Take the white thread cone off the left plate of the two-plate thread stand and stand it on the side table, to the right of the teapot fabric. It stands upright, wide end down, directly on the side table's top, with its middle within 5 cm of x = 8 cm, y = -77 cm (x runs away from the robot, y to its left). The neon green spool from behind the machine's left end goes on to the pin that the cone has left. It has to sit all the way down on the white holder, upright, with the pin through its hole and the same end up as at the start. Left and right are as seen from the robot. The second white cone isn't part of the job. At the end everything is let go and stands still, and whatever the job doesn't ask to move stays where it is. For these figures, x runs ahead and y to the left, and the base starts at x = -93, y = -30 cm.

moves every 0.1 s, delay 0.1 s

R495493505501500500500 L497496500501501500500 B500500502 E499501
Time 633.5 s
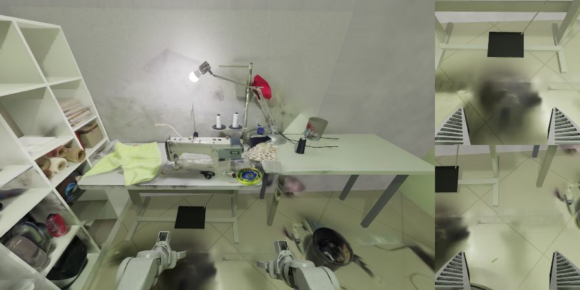C530 R564720344500588547600501498119e552610229 L445714352498585552600501503119e437611232 E500530

R491486509503500500500 L494491499
R481473515505500500500 L488485499503502499494
R476465519506499500500 L486481498504503499494
R469457524507499500493 L481474497505503499491
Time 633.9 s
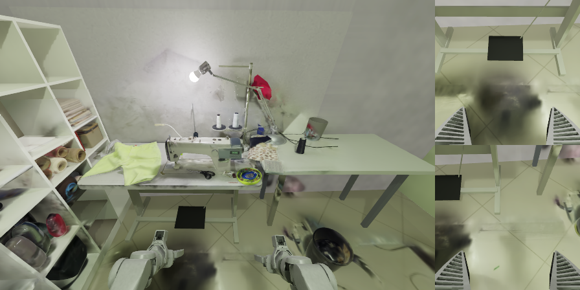C530 R558710351500585553600501498119e549610229 L440709352499583555600501500113e433609228 E500530

R469454526507500499493 L479469497505504499494
R466451528508500500493 L475466496506505499490
R467450529509499500500 L475466495506505499494
R468449529509499500495 L475465495507505499490
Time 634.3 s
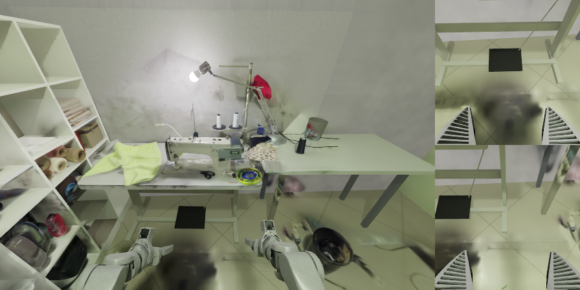C530 R545691362500578563600500499109e542608228 L431695352504578562600499494099e425605220 E500530

R469449529509500500500 L476464496507505499494
R469447528509500500494 L476464495506505499490
R469447526509500500495e493499507 L477464496506506499493
R470445524509500500493e496499507 L477464496507506499489
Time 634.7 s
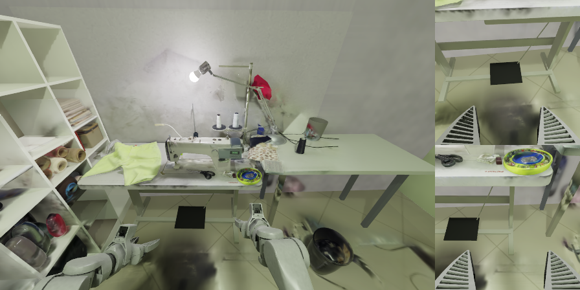C530 R533670372501569572600500499101e537607230 L420680351510572569599498488084e417599211 E500530

R472444523510499500500 L477464496507505499493
R472442521510499500493 L478465496506505499490
R473441519509499500495 L478464497506506499494
R474440515509500500492 L477464497507506499490
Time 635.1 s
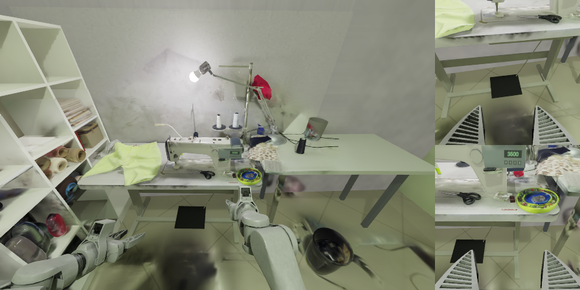C530 R520644381500558581600500500090e534605232 L408662350517563576598499480067e410591204 E500530

R475438513509500500494 L477465497507505498493
R477438509509499501491e498500508 L477467496506505498489
R479436507510499501494e501501509 L476466496506505499494
R480436505510500500491 L478468497506505499491
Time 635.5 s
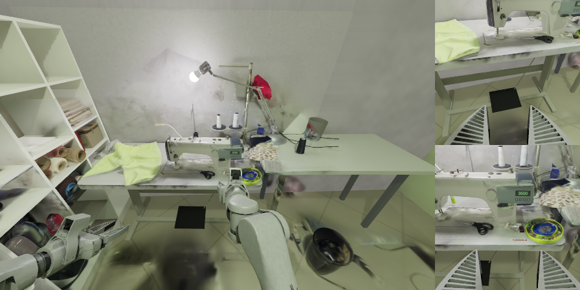C530 R512622384499548588600500501079e531604235 L399649349522556580596499474054e406586201 E500530

R479437504510500500494 L480471497505504499495
R483444504509500500493 L484477498504503499494
R485451503508499500500 L487481499504503499500
R489465502505499500500e501501513 L491486499503502499500
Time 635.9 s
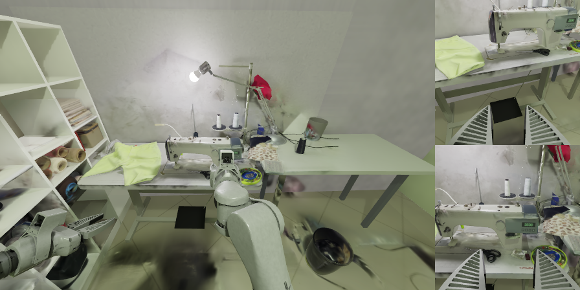C530 R504600385498537593600500502069e529604238 L392639348527551582595500469045e404583200 E500530

R493475502504500500500e503502512 L494490500
R497487501 L498495500
R498495500
R498498500
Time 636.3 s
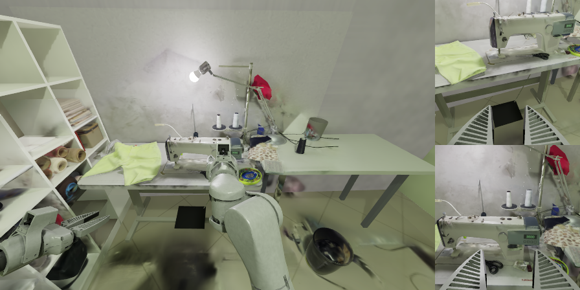C530 R503594386499534594600500501069e529604241 L390637348527550582595500468045e403582200 E500530

R498498500
R498498501
hold
hold
hold
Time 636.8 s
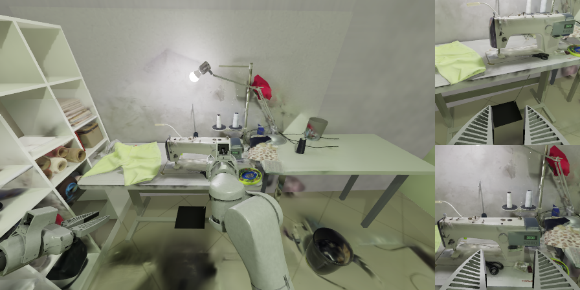C530 R503594386498534594600500502069e529604241 L390637348528550582595500468045e403582201 E500530

hold
B505502498
B509504497
B513507496
B517509496
B519510496
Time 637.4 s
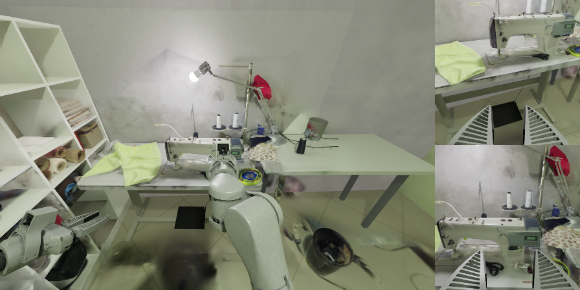C530 R503594386498534594600500502069e529604241 L390637348528550582595500468045e403582201 E500530

B519510496
B520510496
B519511495
B519511495
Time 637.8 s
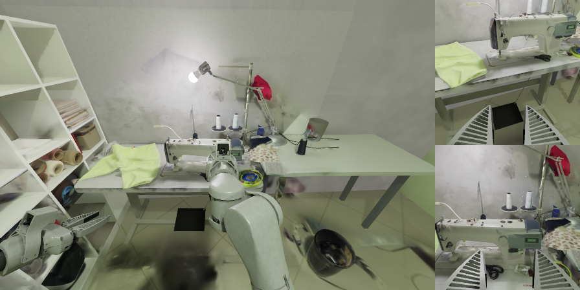C530 R503594386498534594600500502069e529604241 L390637348528550582595500468045e403582200 E500530

B519511495
B520511495
B520511495
B520510495
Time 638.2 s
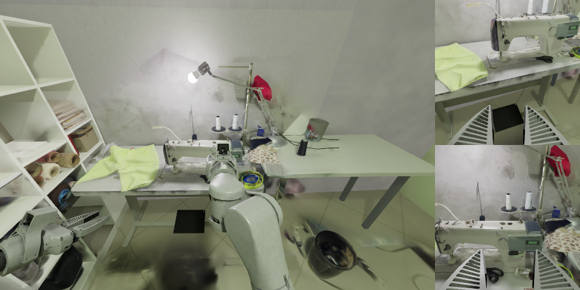C530 R503594386498534594600500502069e529604241 L390637348528550582595500468045e403582200 E500530

B520510496
B519510496
B519511496
B519511495
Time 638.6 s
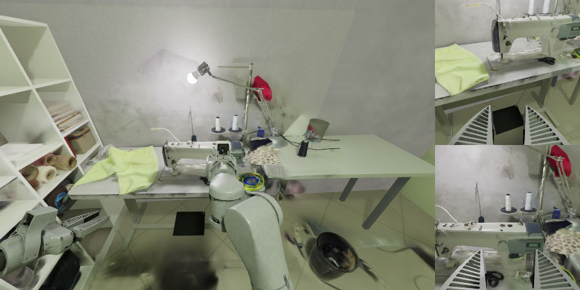C530 R503594386498534594600500502069e529604241 L390637348528550582595500468045e403582201 E500530

B519511495
B520511495
B520511495
B520511495
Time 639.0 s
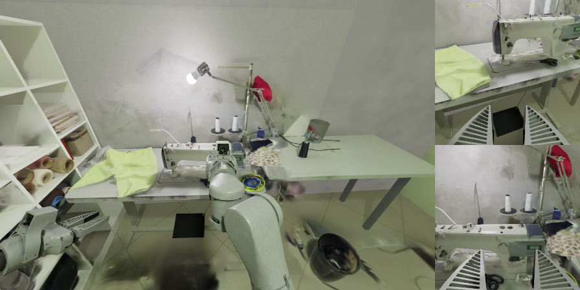C530 R503594386498534594600500502069e529604241 L390637348528550582595500468045e403582200 E500530

B520511495
B519511496
B519510496
B519510496
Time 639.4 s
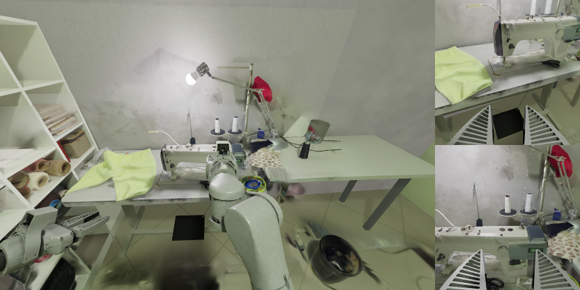C530 R503594386498534594600500502069e529604241 L390637348528550582595500468045e403582201 E500530

B519510495
B519511495
B519511495
B520511495
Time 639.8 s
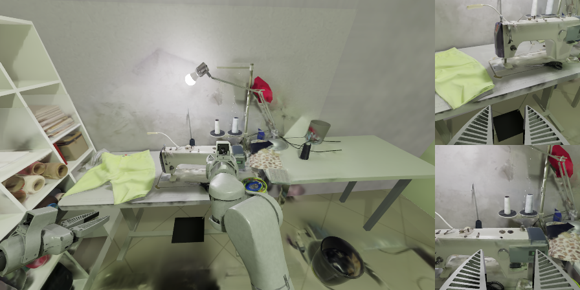C530 R503594386498534594600500502069e529604241 L390637348528550582595500468045e403582201 E500530

B520511495
B520511495
B520511495
B519511496
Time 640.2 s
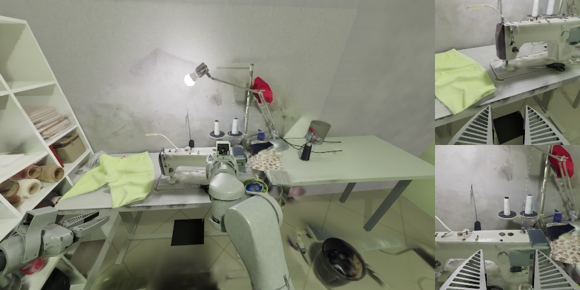C530 R503594386498534594600500502069e529604241 L390637348528550582595500468045e403582200 E500530

B519511496
B519510496
B519510495
B519510495
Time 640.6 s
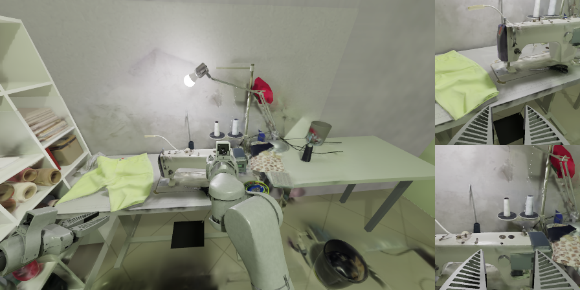C530 R503594386498534594600500502069e529604241 L390637348528550582595500468045e403582200 E500530

B519511495
B520511495
B520511495
B520511496
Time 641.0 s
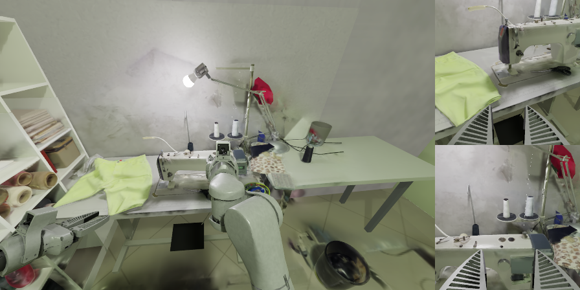C530 R503594386498534594600500502069e529604241 L390637348528550582595500468045e403582200 E500530

B520511496
B519511495
B519511495
B519511495
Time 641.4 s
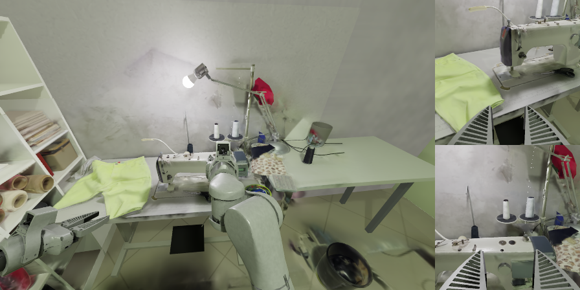C530 R503594386498534594600500502069e529604241 L390637348528550582595500468045e403582200 E500530

B519511495
B519511496
B519510495
B520510495
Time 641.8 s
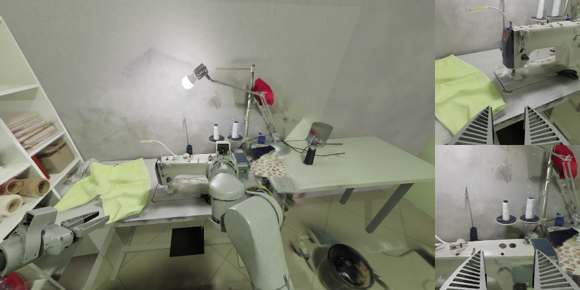C530 R503594386498534594600500502069e529604241 L390637348528550582595500468045e403582201 E500530

B520510495
B520511496
B519511496
B519511495
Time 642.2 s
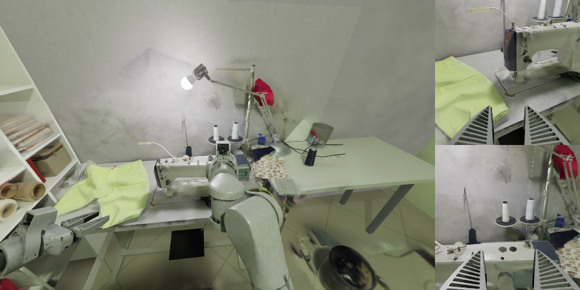C530 R503594386498534594600500502069e529604241 L390637348528550582595500468045e403582200 E500530

B519511495
B519511495
B519511495
B519511496
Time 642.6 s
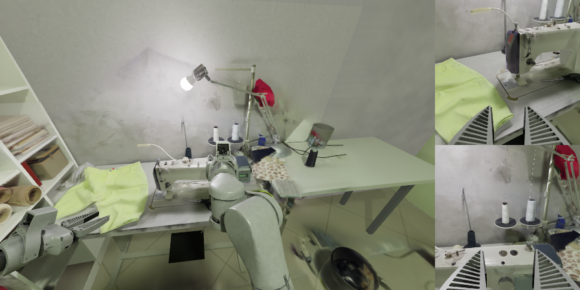C530 R503594386498534594600500502069e529604241 L390637348528550582595500468045e403582200 E500530

B519511496
B519511496
B520511495
B520511495
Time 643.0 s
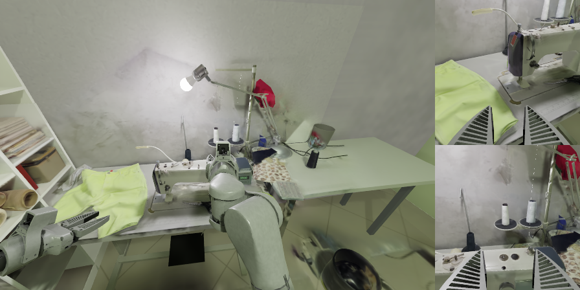C530 R503594386498534594600500502069e529604241 L390637348528550582595500468045e403582201 E500530

B520510495
B519510495
B519510495
B519511495
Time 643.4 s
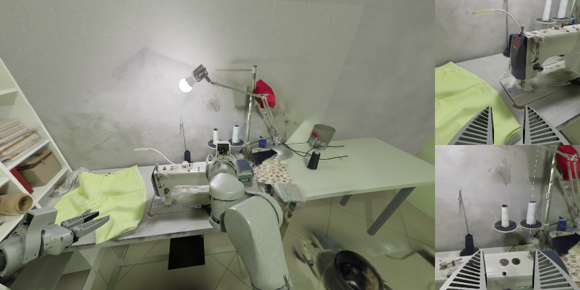C530 R503594386498534594600500502069e529604241 L390637348528550582595500468045e403582200 E500530

B519511495
B519511496
B519511496
B519511496
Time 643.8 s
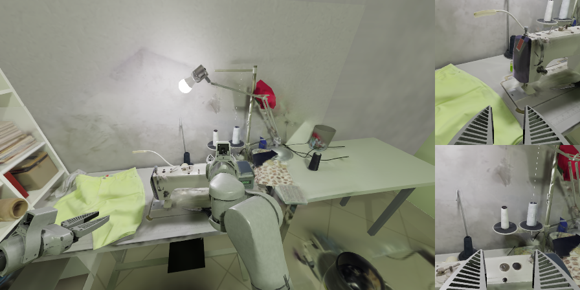C530 R503594386498534594600500502069e529604241 L390637348528550582595500468045e403582201 E500530

B519511495
B520511495
B520511495
B520511495
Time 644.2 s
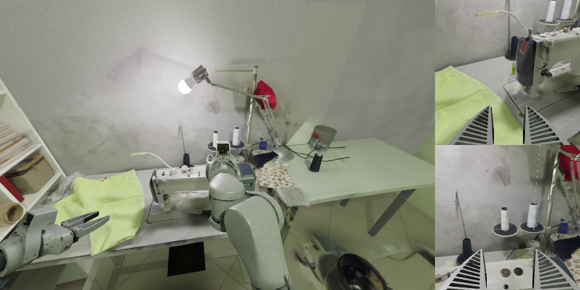C530 R503594386498534594600500502069e529604241 L390637348528550582595500468045e403582200 E500530

B519511495
B519511496
B519511496
B519511495
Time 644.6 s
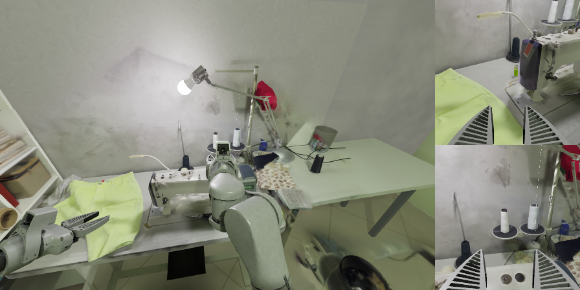C530 R503594386498534594600500502069e529604241 L390637348528550582595500468045e403582201 E500530

B519511495
B519511495
B519510495
B519510496
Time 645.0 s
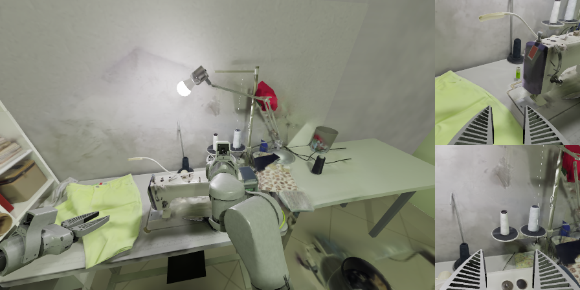C530 R503594386498534594600500502069e529604241 L390637348528550582595500468045e403582200 E500530

B519510496
B519511496
B519511495
B520511495
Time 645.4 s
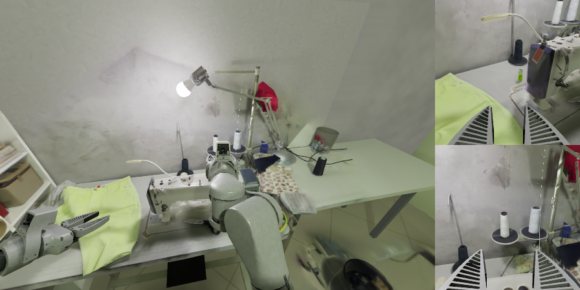C530 R503594386498534594600500502069e529604241 L390637348528550582595500468045e403582201 E500530

B520511495
B520511495
B519511496
B519511496
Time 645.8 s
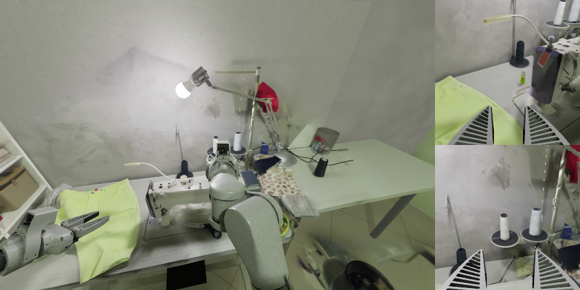C530 R503594386498534594600500502069e529604241 L390637348528550582595500468045e403582200 E500530

B519511495
B519511495
B519511495
B519511495
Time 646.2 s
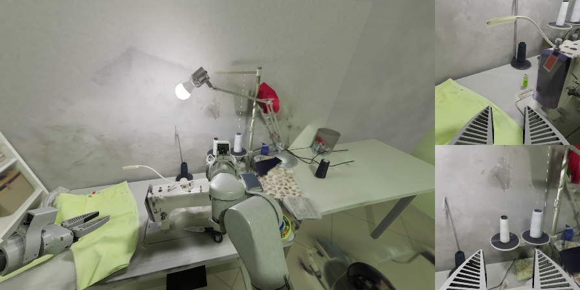C530 R503594386498534594600500502069e529604241 L390637348528550582595500468045e403582200 E500530

B519511496
B519511496
B519511495
B519511495
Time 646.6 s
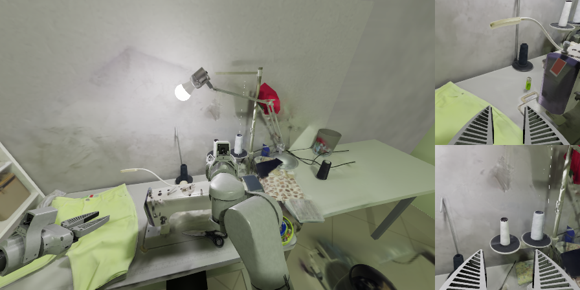C530 R503594386498534594600500502069e529604241 L390637348528550582595500468045e403582200 E500530

B519511495
B519511495
B519511496
B519510496
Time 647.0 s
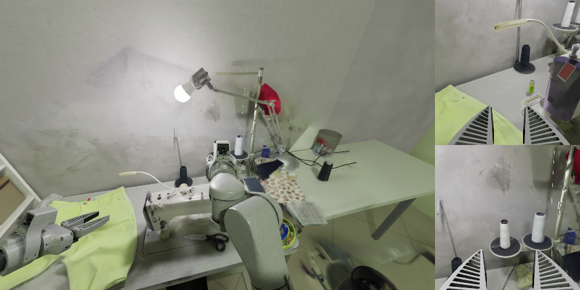C530 R503594386498534594600500502069e529604241 L390637348528550582595500468045e403582200 E500530

B519510496
B519510495
B519511495
B519511495
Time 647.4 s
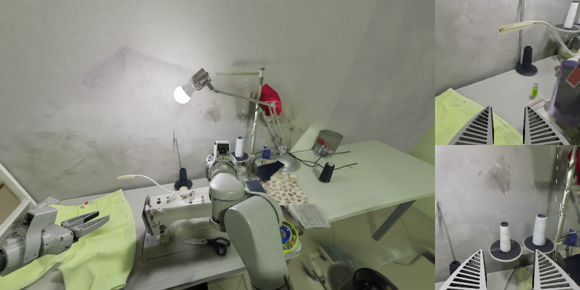C530 R503594386498534594600500502069e529604241 L390637348528550582595500468045e403582200 E500530

B515509497
B511507498
B506504499
hold
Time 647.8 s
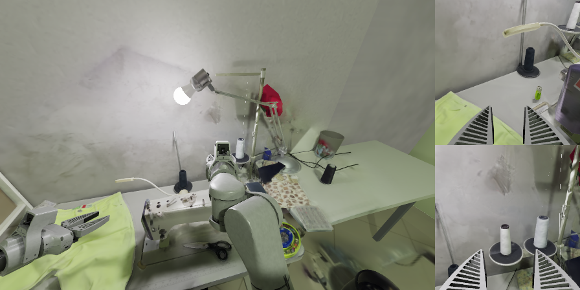C530 R503594386498534594600500502069e529604240 L390637348528550582595500468045e403582200 E500530

hold
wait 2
R500504506 L505504505499505500500
R499507513500499500500 L511509510499509501500
R500512525500498500500 L519514520498516503500
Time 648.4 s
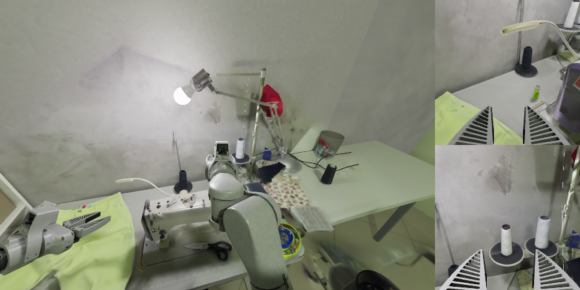C530 R502595388498534594600500502069e530604243 L393639349533550580593499463045e399581206 E500530

R501515533 L524520526496521504500
R501519542500498500500 L525520533496524505500
R499522547500497500500e517502539 L525520536497526506500
R500522550500497499500e519501541 L522519537498524506500
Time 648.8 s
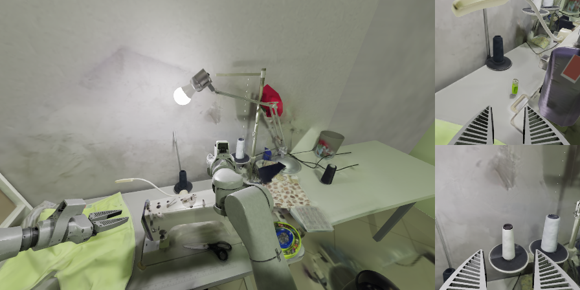C530 R500604403493535593600501507069e533604252 L407651358555557560575497434045e390578228 E500530

R505520551501498498500 L519516538499520505500e488481582
R502516543501497500500 L521517538500511503500e497489561
R502514536 L517515538502502502500
R502509525500499500500 L518515527
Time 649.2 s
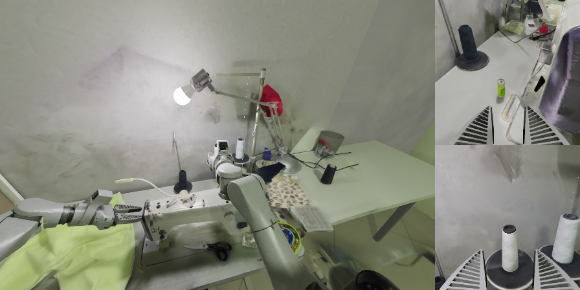C530 R501611420490534593599500510069e537603264 L417661370563561548562499421045e387576252 E500530

R501506517 L515513517
R502502509 L507506509
R502500504e506500505 L503502504e499497504
R502499502e506501504 Le498495502
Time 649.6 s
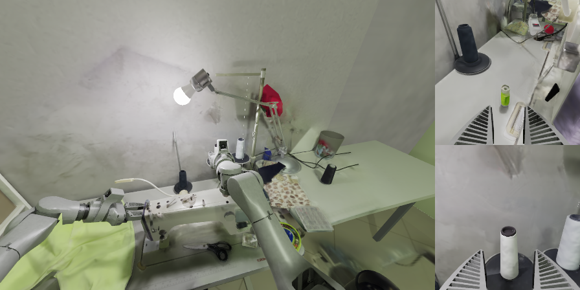C530 R501613424489535593599501511069e538602268 L421664374563561548562499421045e389578257 E500530

R502499501 L498499501
hold
hold
hold
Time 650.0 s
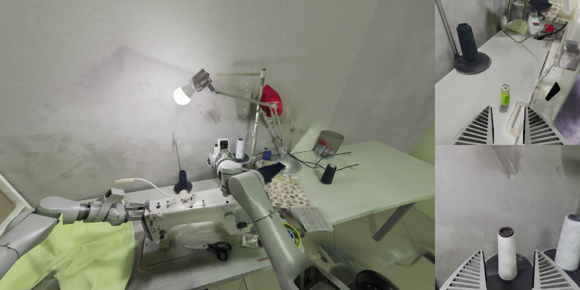C530 R501613424490534593599500511069e539602270 L421664375563561549562499422045e389577258 E500530

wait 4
R499502505 L505504504
R498504510 L509508509
R497505515 L516514515
R495505519 L520518520
R496504519 L520516520
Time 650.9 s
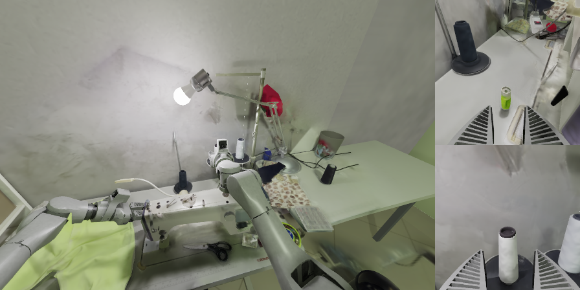C530 R500616429490535593599500511069e539601273 L426670379563561549562499422045e392579263 E500530

R498503518 L517513518
R500503517e504494516 L515513515e509501520
R501503517e505494516 L515513513e509500520
R502502514 L510507513
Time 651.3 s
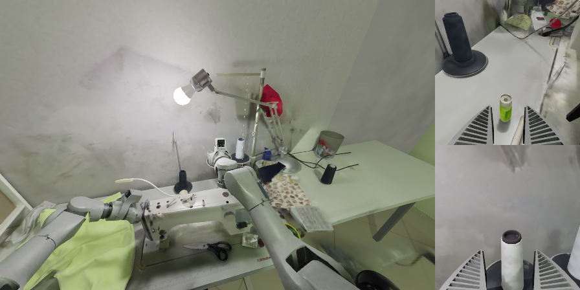C530 R499618436490535593599500511069e539598278 L433676385562561549562499422045e396581271 E500530

R500501511 L510506511
R498500506500499500495 L506504505501501500495
R498499502500499500495 L503502501500501501495
R500500501500500500491 L501502499500501501491
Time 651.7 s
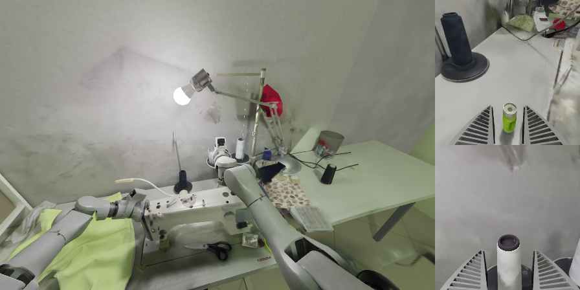C530 R499618438490534593599500511063e539597280 L435677388563560549562500422038e398581274 E500530

R500500501500500500491 L501502499500500501491
R500500501500500500491 L500503498499500501491
R500499500500500500491 L500503498499501500491
R500500500500500500491 L499501499500501500491
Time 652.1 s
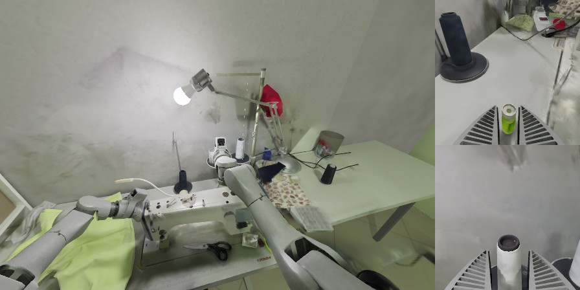C530 R499618438490534593599500511047e539597280 L434677387563561549562500421022e398582273 E500530

R500500500500500500491 L501500500500500500491
R500500500500500500491 L502501499500500500491
R500500500500500500491 L499501500500500500492
R500500500500500500491 L499500500500500500495
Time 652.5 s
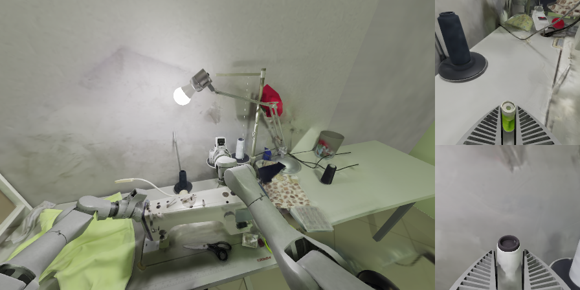C530 R499618438490534593599500511035e539597280 L435677387563561549562500421018e398582274 E500530

R500500500500500500491 L500500500500500500495
R500500500500500500491 L501500500500500500506
R500500500500500500495
R500501500500500500495
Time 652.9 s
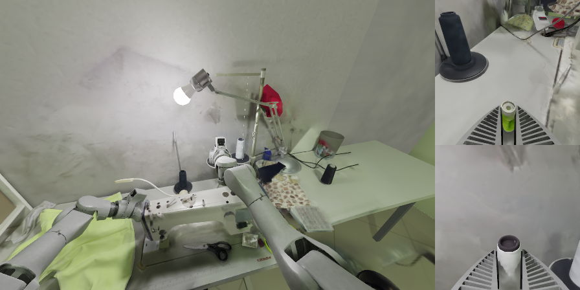C530 R499618438490534593599500511032e539597280 L435677387563561549562500421018e398581274 E500530

R500501500500500500495
R500500500500500500506
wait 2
R500490500 L500495500
R500480500 L500490500
R501464501 L494484496
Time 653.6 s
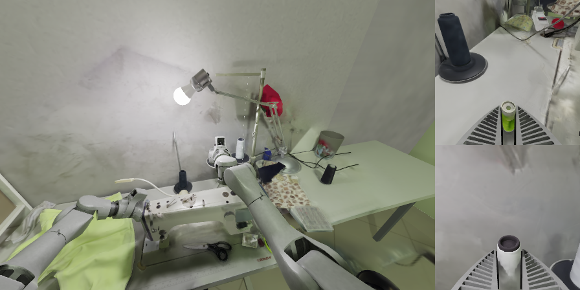C530 R498614438489534593599500512032e539596281 L435676387563561549561500421018e397581272 E500530

R502454502 L489480493
R501447501 L481481484
R501447500 L475483477
R503454485 L470485473
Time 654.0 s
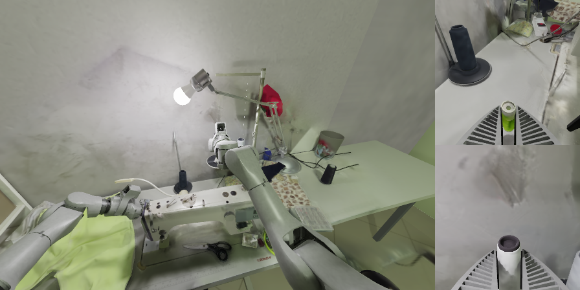C530 R499596438490534593599500511032e537594284 L428667383562560550562500422018e392578265 E500530

R506462470e502504497 L469484472
R509486450e507519477 L469483471
R513504439 L469483471e484477482
R510515432 L471481471e484474483
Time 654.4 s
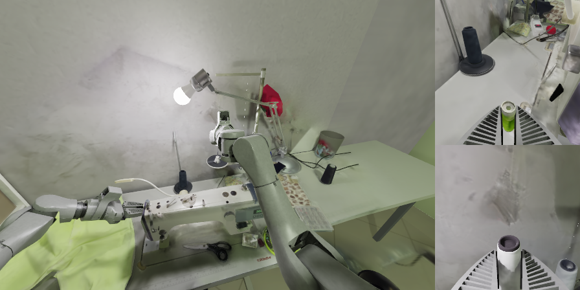C530 R502585421490533594599500511032e537597278 L416660373563560550562500422018e386572256 E500530

R511516430498501500500 L469478472
R512516430 L477471475500498500500
R514516432e512520443 L484468476500495500500
R528516439499501499500 L494469476498493499500
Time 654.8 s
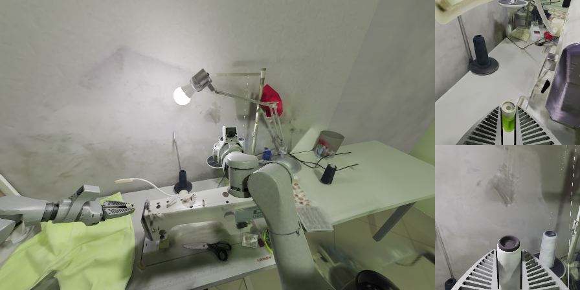C530 R507589394491533594600501509032e541606257 L405646366560559554566502425018e381562245 E500530

R538516444499502499500 L502471476497491499500
R552515460499504499500 L507471478498491499500
R563515474498506499500 L510473477497491498500
R566513488499505499500 L510471480498490497500
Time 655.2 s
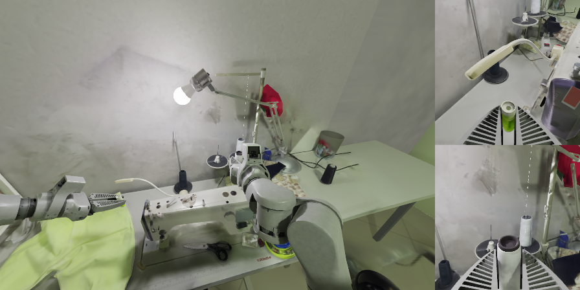C530 R527593378496534594600501504032e550611241 L404629361552558562575503434018e379553228 E500530

R565512496499505499500 L510468483499490497500
R566510503500505499500 L510465485499490497500
R563511506500504500500 L510463487500490497500
R563514510499505500500 L514463492500489498500
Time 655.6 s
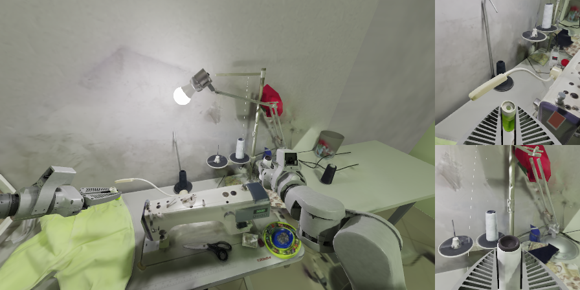C530 R554597379503534594600500497032e560612236 L406613357544556570584501446018e381553215 E500530

R562517513499506499500 L518464497500489498500
R561517517500506500500 L527469506501491498500
R561519519500506500500 L532473514501493498500
R561520520500506500500 L537481521501495499500
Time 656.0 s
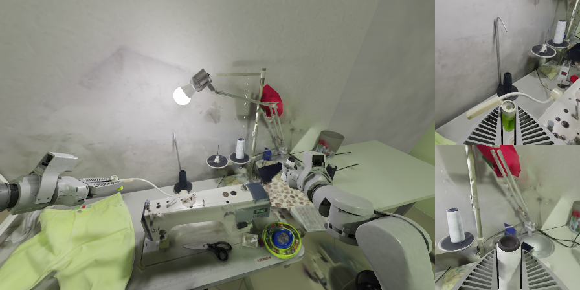C530 R580604386511534593599500488032e569612236 L415601359534555576591499459018e382556212 E500530

R561520522500506500500 L538487526502497500500
R562518523500507499500 L538491529502498500500
R563516523500507499500 L536492530502498499500
R564515524500506500500 L536492531502498500500
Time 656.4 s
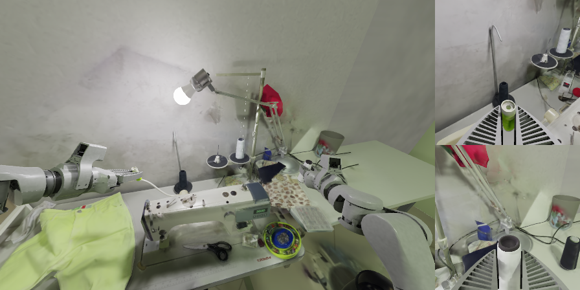C530 R604613394519535592598500479032e575611241 L429600369531555578593499464018e381560225 E500530

R564515524500506500500 L536492532
R562518523501508499500 L535490533503498500500
R559521522501509499500 L532489533503497499500
R546530517501505500500 L533489533503497499500
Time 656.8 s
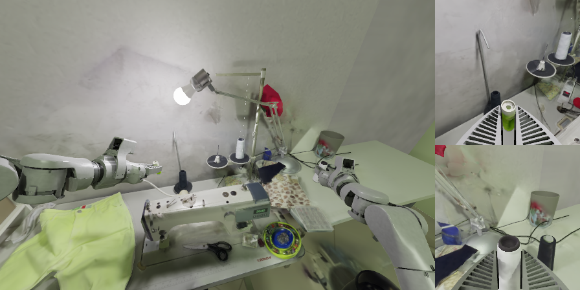C530 R628622403529535589595500469032e580610248 L444602379528555578594499467018e379559242 E500530

R535536513 L532488534503497500500e501485548
R521544507 L531485535503497500500
R508546503 L530481537504497500500
R500537501 L529480535504497499500
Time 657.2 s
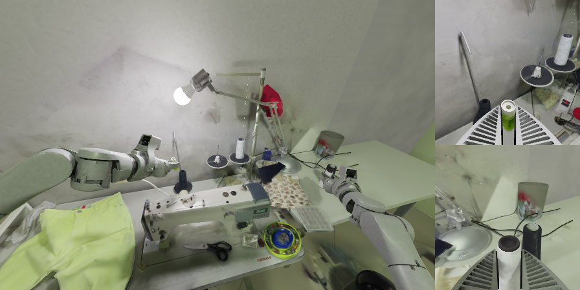C530 R637639406530534589595500468032e581609251 L457604390524556579596500471018e381558260 E500530

R499527500 L530481532504497498500
R499516501 L526487524503498498500
R499511502 L522490520
R499508502 L514494515
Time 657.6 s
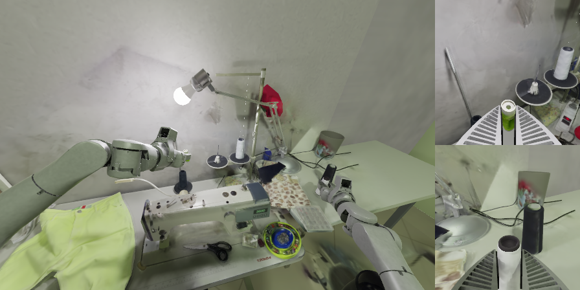C530 R638647406530535589595500468032e579609251 L468601400523553582596500473018e387563274 E500530

R498508502 L510495511
R498504501 L504497506
R498500501 L501498502
R498500501
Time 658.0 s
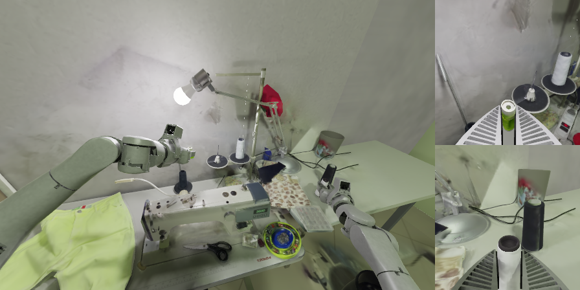C530 R637649406530534589595500468032e579610251 L470600402523552582596500473018e390565277 E500530

R498500501
R498500501
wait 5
R500500500500500500535 L506500509499499500500
R500500500500500500535 L513499517
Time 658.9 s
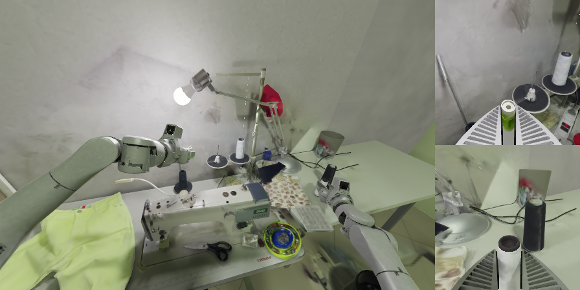C530 R637649406530534589595500468045e579610251 L470600403522553582597500474018e392565281 E500530

R501500500500500500522 L527496530498499501500
R501500500500500500505 L534494541498499502500
R498495493 L543488550499499501500
R496490486 L545488554498499501500
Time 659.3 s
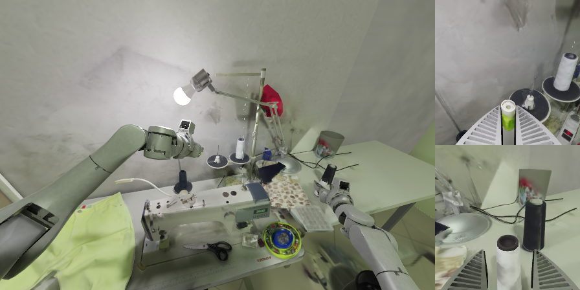C530 R636648406529534589595500469066e579610249 L482602417519557580597501476018e404565296 E500530

R494487473 L542489547498499501500
R493483464 L537488540498500501500
R491483461 L528493528
R491484461 L520495520500500501500
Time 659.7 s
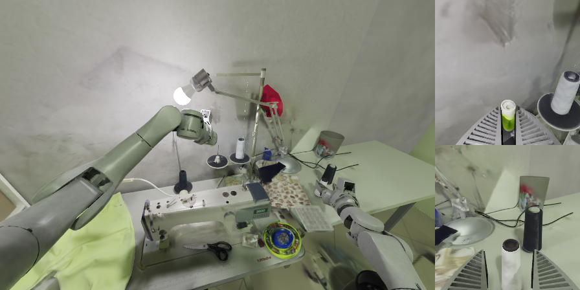C530 R632639393529533590595500469066e578610238 L495600434516560578597503478018e421559311 E500530

R494489470 L513503512e518499507
R497494478 L512507507
R501499488 L508509501
R503501494 L504505499
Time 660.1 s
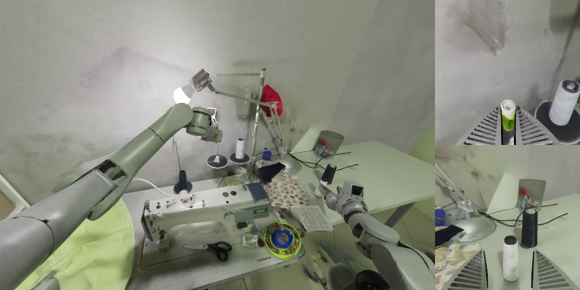C530 R629636387529534590595500469066e577610230 L498601437515560579597504478018e426557314 E500530

R504502497 L502501500
R504502497 L502501500
R504501497 L502501500
R504501497 L502501500
R503501498
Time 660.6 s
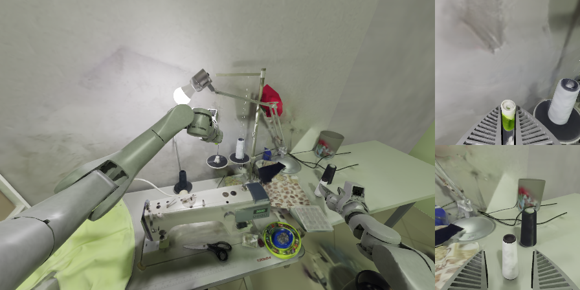C530 R630636386530534589595500468066e577610230 L498602437516560579597503478018e426558314 E500530

R502501499
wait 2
L501505500
L502510500500500499500
L502511500
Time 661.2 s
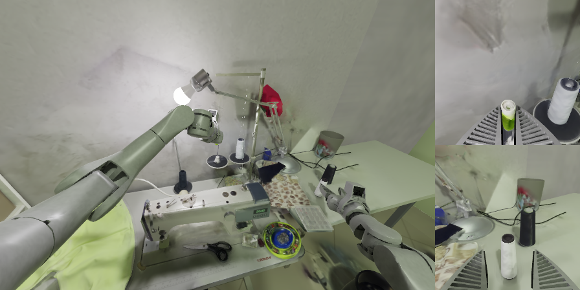C530 R630636386530534589595500468066e577610230 L499604437516559579597503478018e426558313 E500530

L500509500
L499507500
L499507500
L498507501
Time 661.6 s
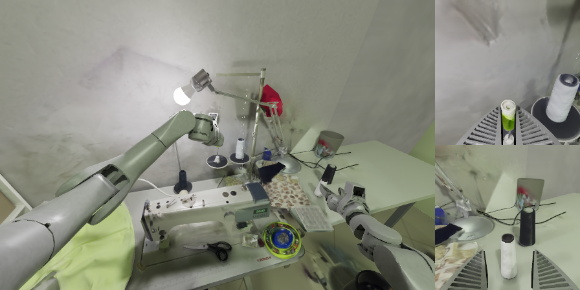C530 R630636386530534589595500468066e577610230 L500606437517559579597502478018e426560313 E500530

L498507500
L497506499e501506498
L497506498e501506498
L500506497
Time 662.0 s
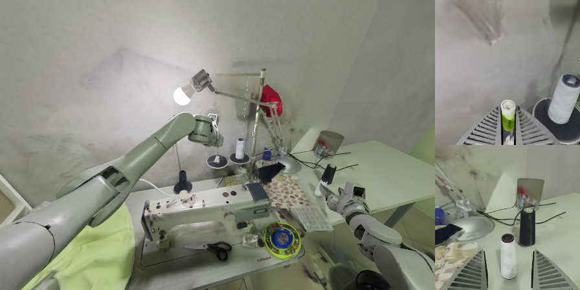C530 R630636386530534589595500468066e577610230 L499608437516559579598503478018e427561313 E500530

hold
hold
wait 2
L500508501
L500516501
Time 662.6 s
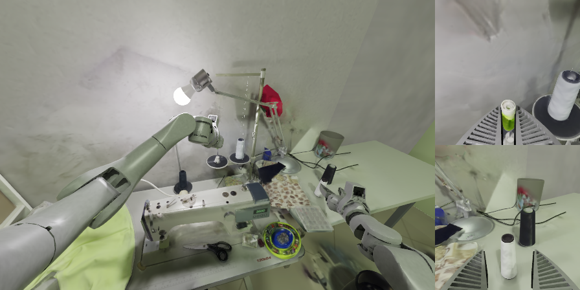C530 R630636386530534589595500468066e577610230 L499608437516559579597503478018e427562312 E500530

L500524500
L499527500
L498525500
L498521500
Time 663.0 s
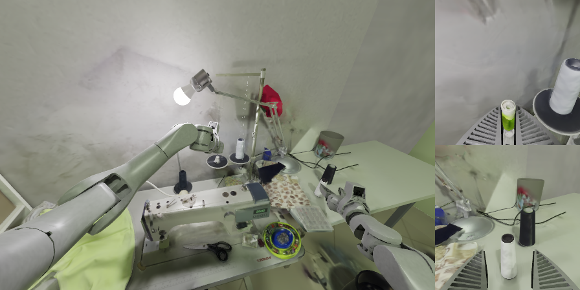C530 R630636386530534589595500468066e577610230 L500618437517559579597503477018e427564311 E500530

L498514500
L498510500
L498506501
L498503501e501505498
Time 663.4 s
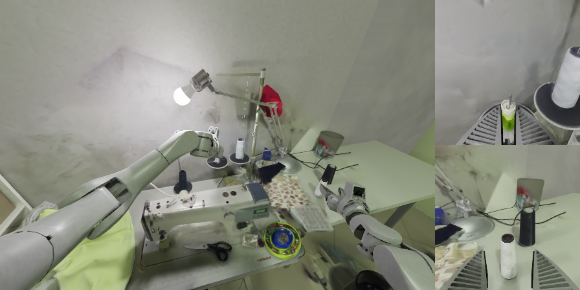C530 R630636386530534589595500468066e577610230 L499622438517559579597503478018e428566310 E500530

Le501505498
L501502498
L501502499
hold
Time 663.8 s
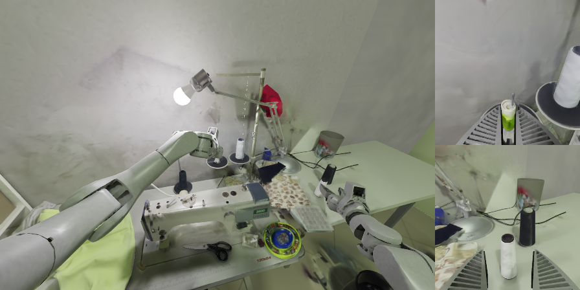C530 R630636386530534589595500468066e577610230 L499622438516559579597502478018e428567310 E500530

hold
L500501500500500500529
L500500500500500500529
L500500500500500500517
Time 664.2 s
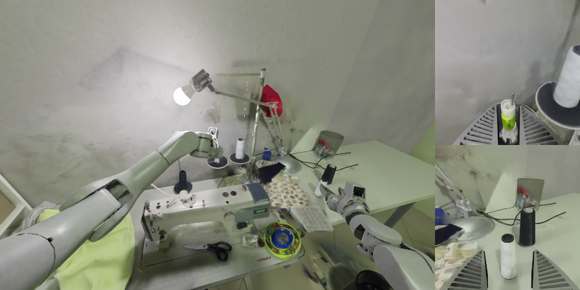C530 R630636386530534589595500468066e577610230 L499622438516560579597503478043e428567310 E500530

hold
hold
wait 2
L499494494
L498489489
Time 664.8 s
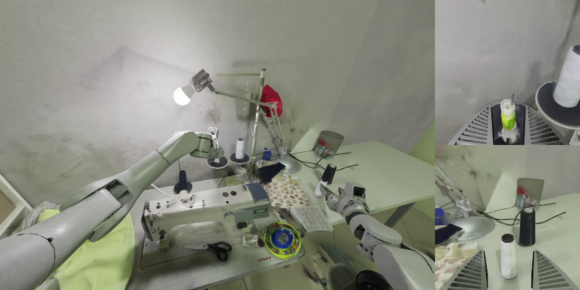C530 R630636386530534589595500468066e577610230 L499621437516559579597503478045e427567309 E500530

L496482480
L494477473
L494476471
L495478472
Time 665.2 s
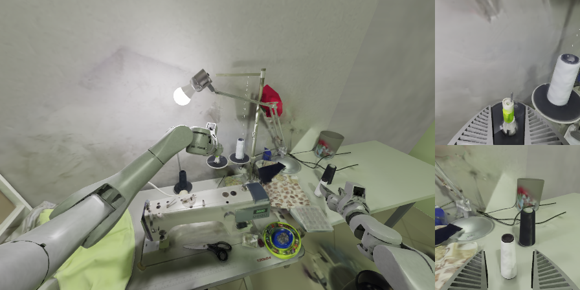C530 R630636386530534589595500468066e577610230 L497611428516559579598503478045e424570307 E500530

L496485479e498513491
L498490486e500511493
L502499491
L503500496
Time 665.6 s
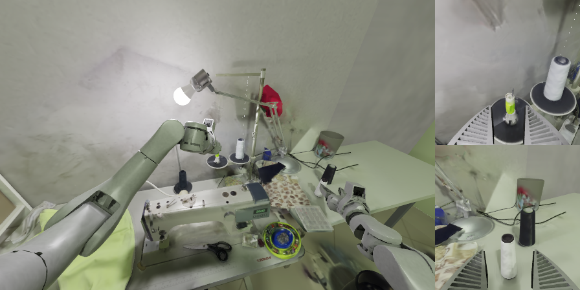C530 R630636386530534589595500468066e577610230 L496606422516559579598503478045e422573304 E500530

L501501498
L501500499
L501500499
hold
hold
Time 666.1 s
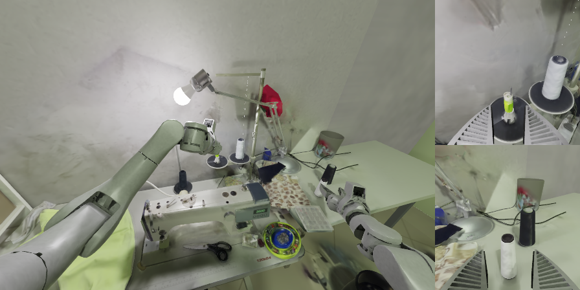C530 R630636386530534589595500468066e577610230 L496606422516559579597503478045e422573304 E500530

hold
hold
hold
hold
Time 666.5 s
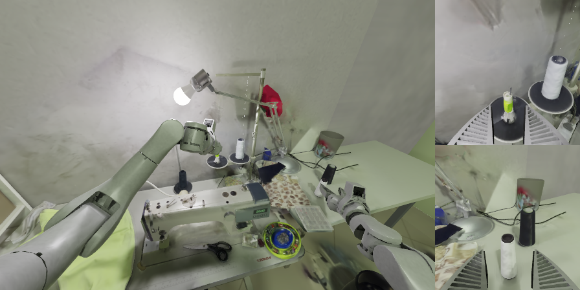C530 R630636386530534589595500468066e577610230 L496606422516559579597503478045e422573304 E500530

hold
hold
hold
hold
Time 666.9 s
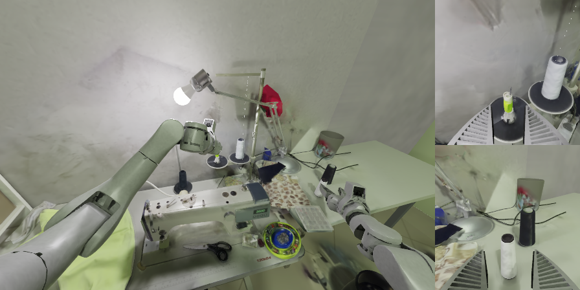C530 R630636386530534589595500468066e577610230 L496606422516559579597503478045e422573304 E500530

hold
hold
hold
hold
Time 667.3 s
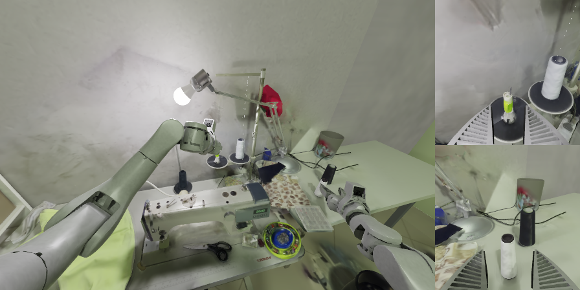C530 R630636386530534589595500468066e578610230 L496606422516559579597503478045e422573304 E500530

done
